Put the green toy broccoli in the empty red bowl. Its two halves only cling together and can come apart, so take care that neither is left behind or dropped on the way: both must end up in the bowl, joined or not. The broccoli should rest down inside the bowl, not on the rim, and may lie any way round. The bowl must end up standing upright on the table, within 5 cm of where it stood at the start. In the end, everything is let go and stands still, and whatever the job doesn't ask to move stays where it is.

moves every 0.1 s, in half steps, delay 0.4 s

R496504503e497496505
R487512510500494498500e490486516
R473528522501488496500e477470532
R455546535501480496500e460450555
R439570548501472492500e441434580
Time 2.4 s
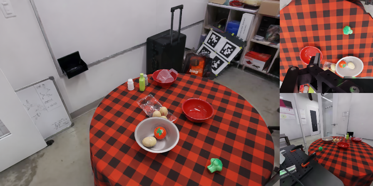C538 R601564350488599511439501421088e676497243

R425592554500466490500e419422603
R414616558498460488500e398416625
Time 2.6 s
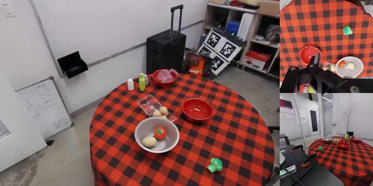C538 R599565351488599511441501420088e675495245

R407638555498456486500e378420642
R402658549496452486500e362430657
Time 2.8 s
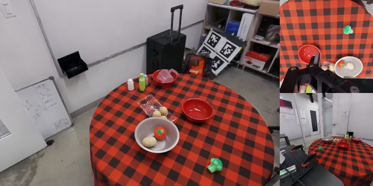C538 R595570354488599511446503416088e672492250

R403676539496448486500e347446667
R407690528494446489500e336466673
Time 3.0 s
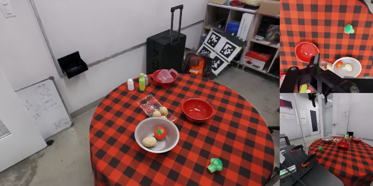C538 R590578358490599510454505411088e666486258

R413698515494444489500e328490672
R423704502495444491500e325512668
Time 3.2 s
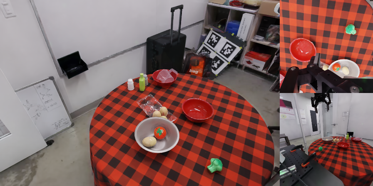C538 R585586360492599510462506408088e659482265

R433704488493446491500e326534660
R446700476493448493500e335554649
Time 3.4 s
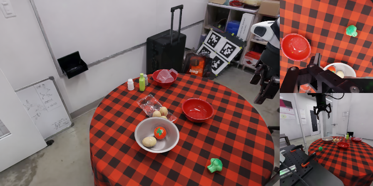C538 R579600361494599508475506403088e649479276

R459690468493452495500e344568633
R470676464493456495500e360578614
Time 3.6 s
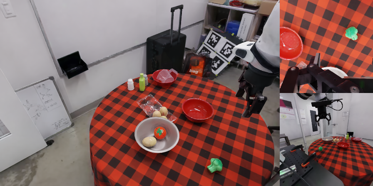C538 R574614361496600506489506401088e638478287

R480654463493462497500e379580595
R485628466496468499500e400576576
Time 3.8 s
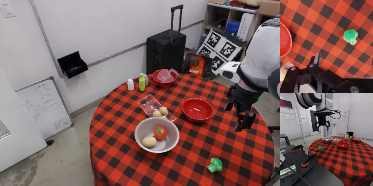C538 R570629358497600504502504400088e626481298

R488598472498474500500e424564556
R487564484498482502500e449546536
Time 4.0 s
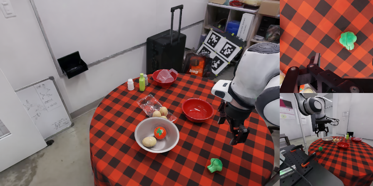C538 R569646353499600501516501401088e614487308

R487534496500488502500e471526521
R484512504500494502500
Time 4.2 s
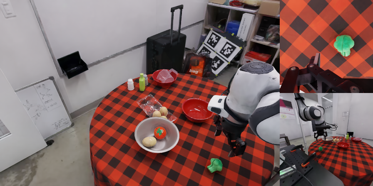C538 R569653351500600499522499402088e608491313

R485500508
R487494508
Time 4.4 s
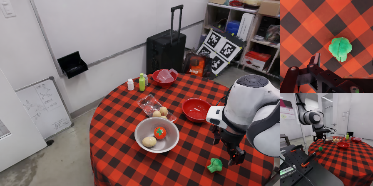C538 R569661348501600498527498404088e603495317

R489494506
R491496505
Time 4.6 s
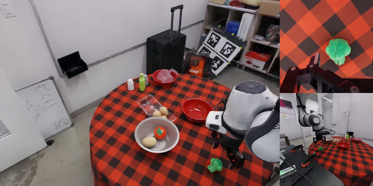C538 R569662348501600498528498404088e602497318

R492496503
R494496503
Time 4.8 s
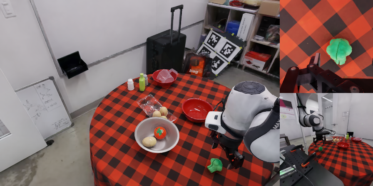C538 R569662348500600498528498404088e601497318

hold
hold
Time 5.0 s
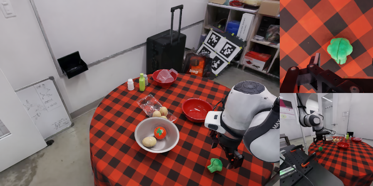C538 R568662348500600498529498404088e601497318

hold
hold
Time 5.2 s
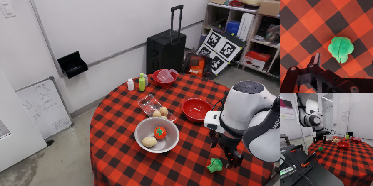C538 R567662348500600499529499404088e601497318

hold
R502514500
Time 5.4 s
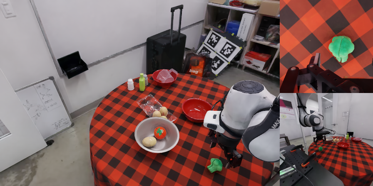C538 R567662349500600499530499405088e601497318

R502530500500498500500
R502546500
R500558500
R498560502
R499548504
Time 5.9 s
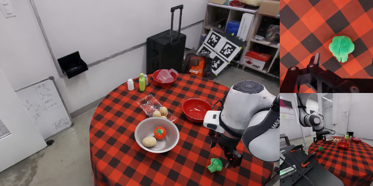C538 R567662348500600499530499405088e601497318

R497542505
R497536505
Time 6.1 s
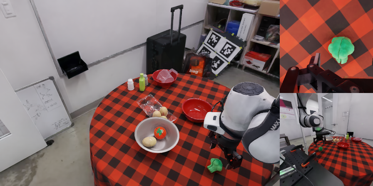C538 R568666348500600499530499405088e599500320

R497534505
R499532504
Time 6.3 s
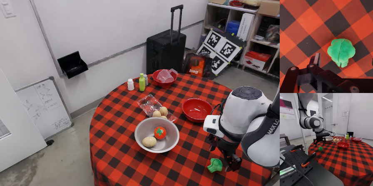C538 R568668348500600498530498405088e597502321

R499532504
R499532504
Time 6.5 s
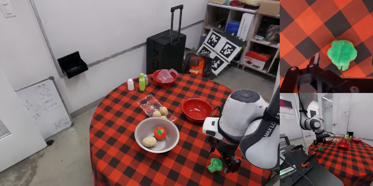C538 R568670348500600498530498405088e596503322

R499530504
R498524502
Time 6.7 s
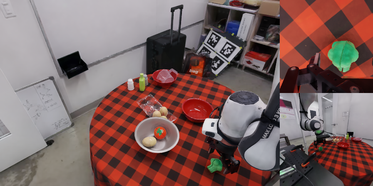C538 R568672348500600498530498405088e595505323

R498518502
R498512502
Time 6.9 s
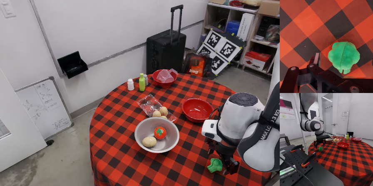C538 R567673348500600498531498405088e594506324

R498510502
R500508502
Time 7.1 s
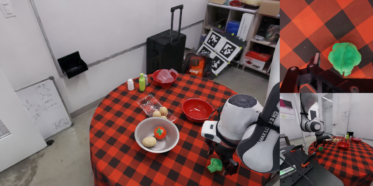C538 R567675348500600498531498405088e593507325

R500508502
R502506502
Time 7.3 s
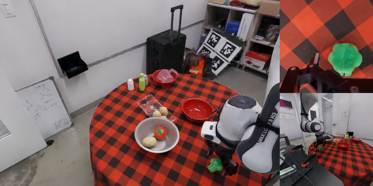C538 R567675348500600498531498405088e593508325

R500504502
hold
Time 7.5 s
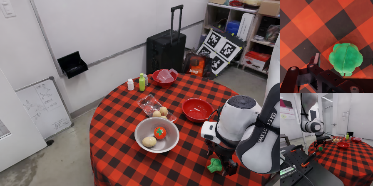C538 R567676348500600498531499405088e593508325

hold
hold
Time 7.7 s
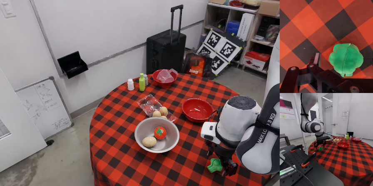C538 R567676348500600499531499405088e593509325

hold
hold
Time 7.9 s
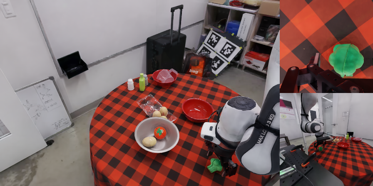C538 R567677348500600499531499405088e592509326

R502498500500500500460
R502498500500500500460
R502498500500500500460
R502498500500500500460
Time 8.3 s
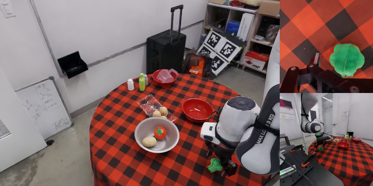C538 R567677348500600499531499405088e592509326

R502498500500500500460
R502496500500500500460
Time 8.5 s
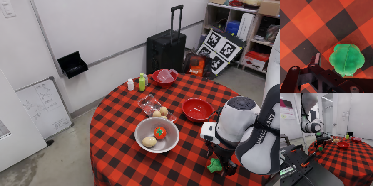C538 R567677348500600499531499405076e592509326

R501470508500500500460
R500442516500500500460
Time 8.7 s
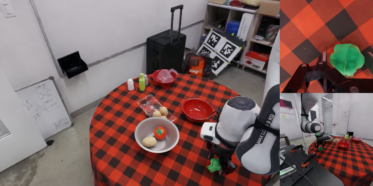C538 R567677348500600499531499405057e592509326

R502414550500500500460
R504394578
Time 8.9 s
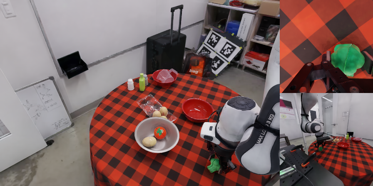C538 R567677348500600499531499405055e592509326

R508400592
R507416596
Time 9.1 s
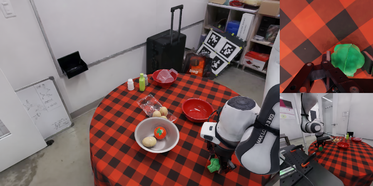C538 R566674350499600500530500405055e594507325

R503438589
R498462555
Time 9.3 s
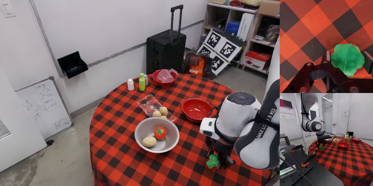C538 R566670354499600500530500405055e597504324

R494476555
R493480560495496497490
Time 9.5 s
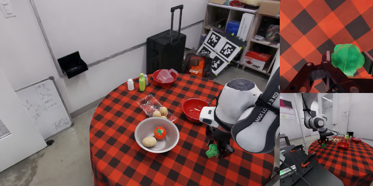C538 R567662365498600501529501404055e603500324

R493480576
R493486562
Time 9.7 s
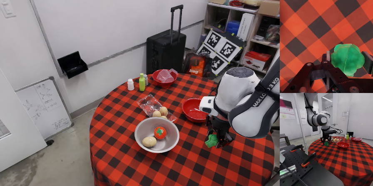C538 R567660370498600501529501404055e605499325

R494492568
R492498570
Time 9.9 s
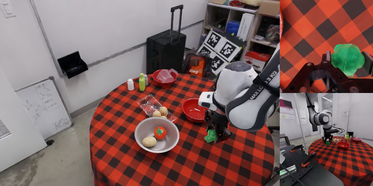C538 R567658374498600501529501404055e606499325

R490500582
R492504564
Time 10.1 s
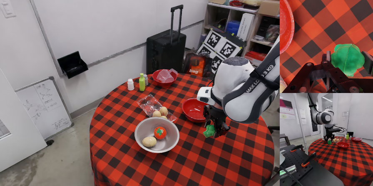C538 R567656381498600501530501404055e608499327

R490506568
R489508573
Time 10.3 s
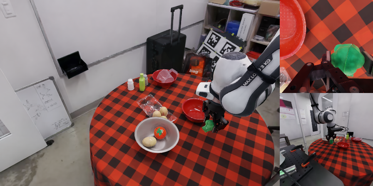C538 R567655386499600501530501405055e608500328

R487508585
R488510567
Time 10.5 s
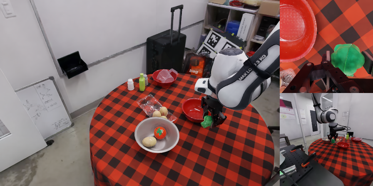C538 R567654391499600501530501405055e609501330

R489512571
R487516573
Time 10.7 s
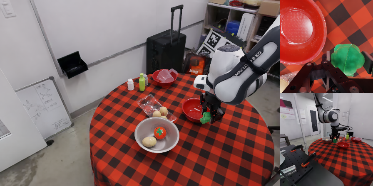C538 R567654397499600501530501405055e609503332

R486516579
R486516567
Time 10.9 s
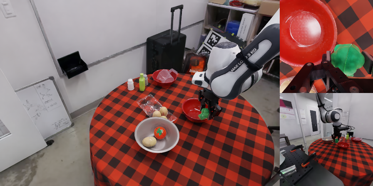C538 R567654402499600501530502405055e609504334

R485518559
R485520551
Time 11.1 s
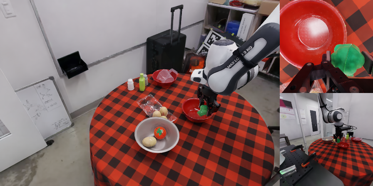C538 R567654409499600501530501405055e609507337

R485518545
R486518539
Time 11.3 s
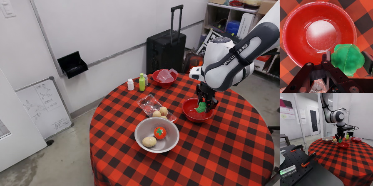C538 R567655414499600501530501405055e609510339

R486516530
R487514524
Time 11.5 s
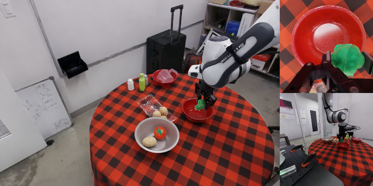C538 R567655417500600501530501405055e609511341

R487512520
R489510518
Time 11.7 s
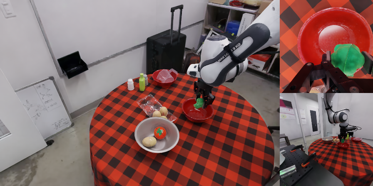C538 R567656421500600501531501405055e609514342

R488510516
R488510516
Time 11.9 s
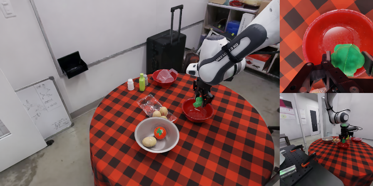C538 R567657423500600501531501405055e608515343

R489510508
R488508504
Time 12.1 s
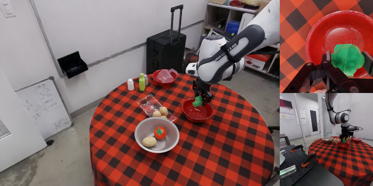C538 R566657425500600501531501405055e608516344

R490506498494500501490
R489506496494500501490
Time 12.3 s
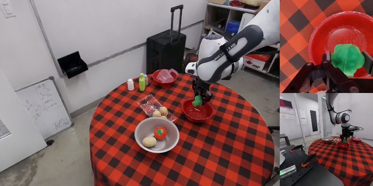C538 R566657426500600501531501405055e608517345

R489504494494500501490
R491504493494500501490
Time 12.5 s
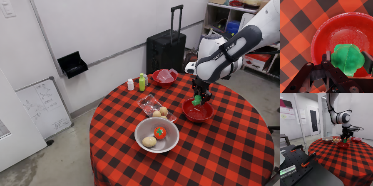C538 R566658427500600501531501405055e608518345

R491504495
R496504499
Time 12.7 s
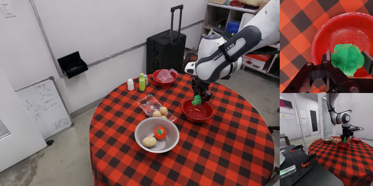C538 R566658427500600502531501405055e608518345

hold
hold
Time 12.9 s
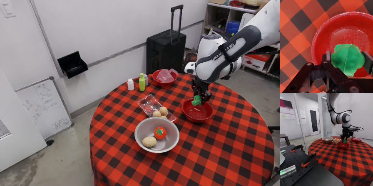C538 R566658427500600500531500405055e608519346

hold
hold
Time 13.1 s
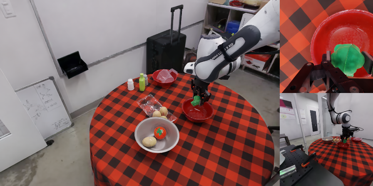C538 R565658427499600499531499405055e608519346

hold
hold
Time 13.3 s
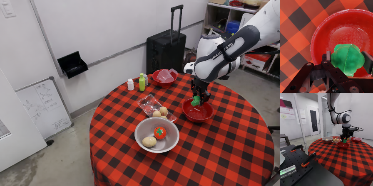C538 R565659427499600499531499405055e608519346

R503514491
R506530485
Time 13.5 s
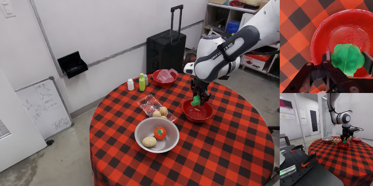C538 R565659427499600499531499405055e608520346

R507550483
R506560485
R502560490
R501544496
R498534502
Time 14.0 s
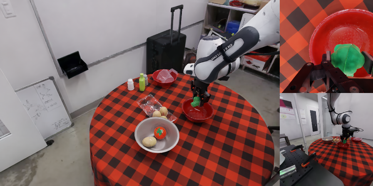C538 R566662425500600497531497405055e608521347

R497528507
R495524509506500501490
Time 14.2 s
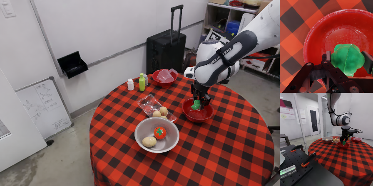C538 R566666424500600497531497405055e607523348

R496524511506500501490
R496524511506500501490
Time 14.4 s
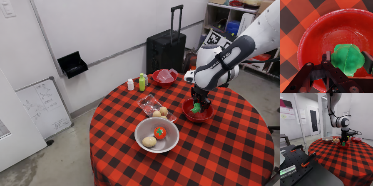C538 R567669423500600496531496405055e607525349

R498524510506500501490
R497524509506500501490
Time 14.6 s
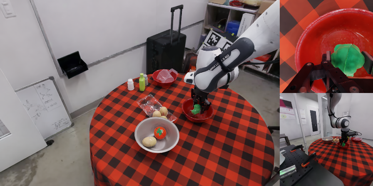C538 R567671423500600496531496405055e607526349

R497520509506500501490
R498514510506500501490
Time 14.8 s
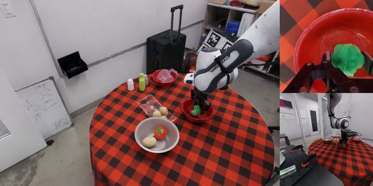C538 R566672423500600496531496405055e607527350

R498510510506500501490
R498504510506500501490
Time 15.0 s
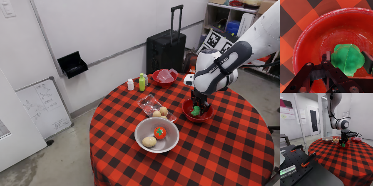C538 R566674423500600496531496405055e606528350

R498504510506500501490
R498502510506500501490
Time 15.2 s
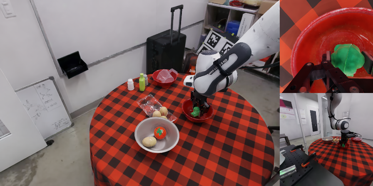C538 R567675423500600496531496405055e606529350

R497504509
R499504506
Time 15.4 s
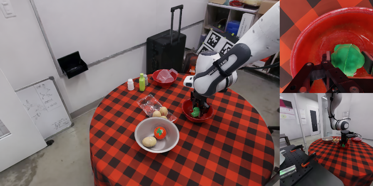C538 R566675423500600496531496405055e606529350

R501504504
hold
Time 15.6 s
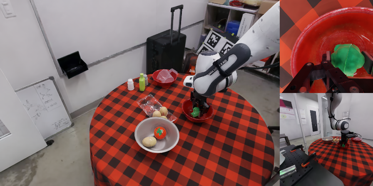C538 R566675423500600497531497405055e606529350

hold
hold
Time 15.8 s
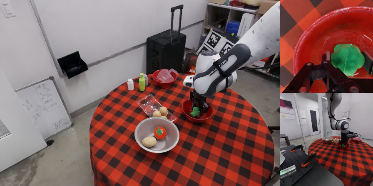C538 R566675424499600498531499405055e606529351

hold
hold
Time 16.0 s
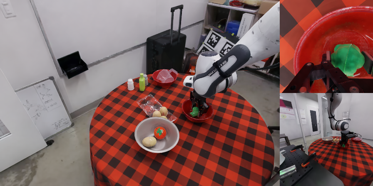C538 R566676424499600499531499405055e606530351

hold
hold
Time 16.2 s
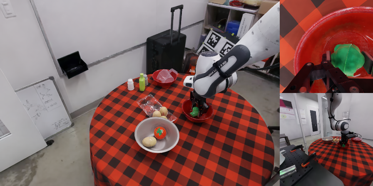C538 R566676424499600499531499405055e606530351

hold
hold
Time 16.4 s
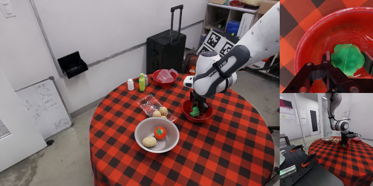C538 R566676424499600499531499405055e606530350

hold
hold
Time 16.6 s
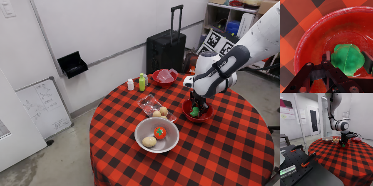C538 R566676424500600499531499405055e606530350

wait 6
R502498498500500500525
R502498498500500500525
R502496498500500500525
R502496498500500500519
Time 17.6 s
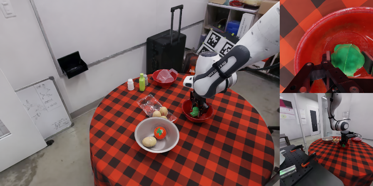C538 R566676424500600499531499405055e606530350

R502472498500500500510
R500448498
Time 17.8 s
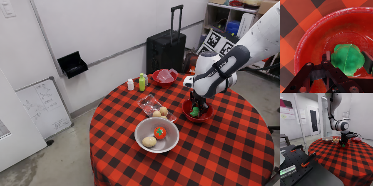C538 R566676424500600499531499405061e606530350

R502410498
R503380495
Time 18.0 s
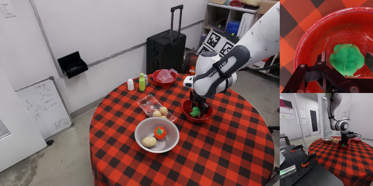C538 R566676424500600499531499405078e606530350

R504362489
R508352485
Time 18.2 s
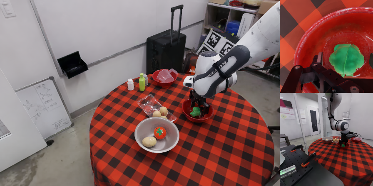C538 R566674424500600500531500405080e606528350

R507392481494500499500
R507436477494500499500
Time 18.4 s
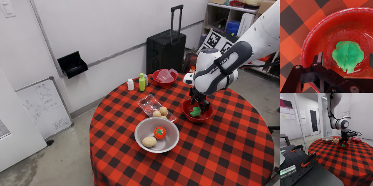C538 R565668426499600501531501405080e607524348

R505476477494500499500
R503500479494500499500
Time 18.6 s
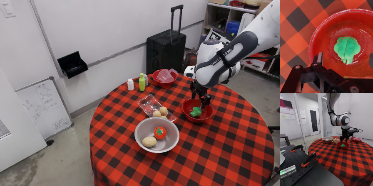C538 R565657427499600502531502405080e608518345

R500506486494500499500
R498502490
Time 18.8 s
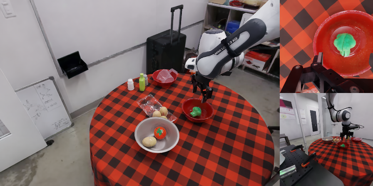C538 R566649426499600502531502405080e610513343

R497500494
R496498499
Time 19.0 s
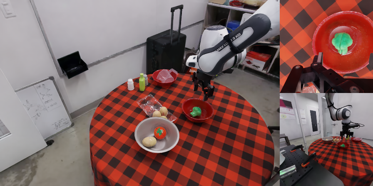C538 R566649425499600501531501405080e610512342

R496498501
R496496503
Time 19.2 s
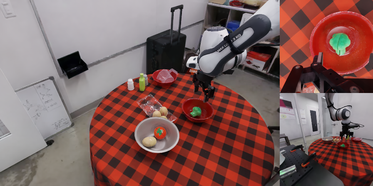C538 R567649424500600500531500405080e610512342

R497496505
R497498505
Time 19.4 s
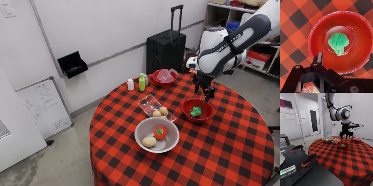C538 R567650424500600499531499405080e610512342

R499498504
hold
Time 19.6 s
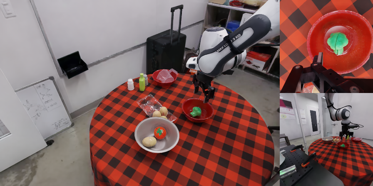C538 R566650423500600499531499405080e610512342

hold
hold
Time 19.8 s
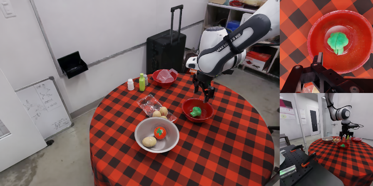C538 R566649424500600499531499405080e610512342

hold
hold
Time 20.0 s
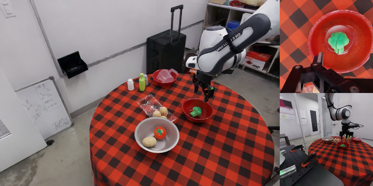C538 R566649424500600499530499405080e610512342

hold
hold
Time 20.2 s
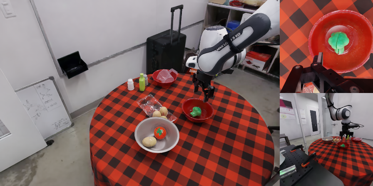C538 R566649424500600499530499405080e610512342

hold
hold
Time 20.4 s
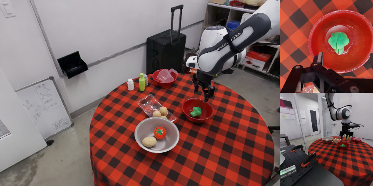C538 R566649424500600499530499405080e610512342

hold
hold
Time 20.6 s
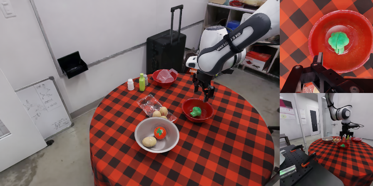C538 R566649424500600499530499405080e610512342

hold
hold
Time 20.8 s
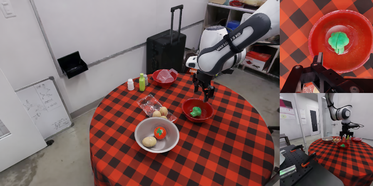C538 R566649424500600499530499405080e610512342

hold
hold
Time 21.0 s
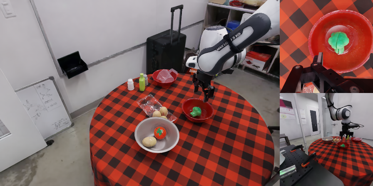C538 R566649424500600499530499405080e610512342

hold
hold
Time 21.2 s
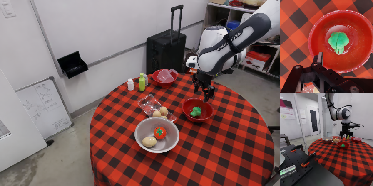C538 R566649424500600499530499405080e610512342

done
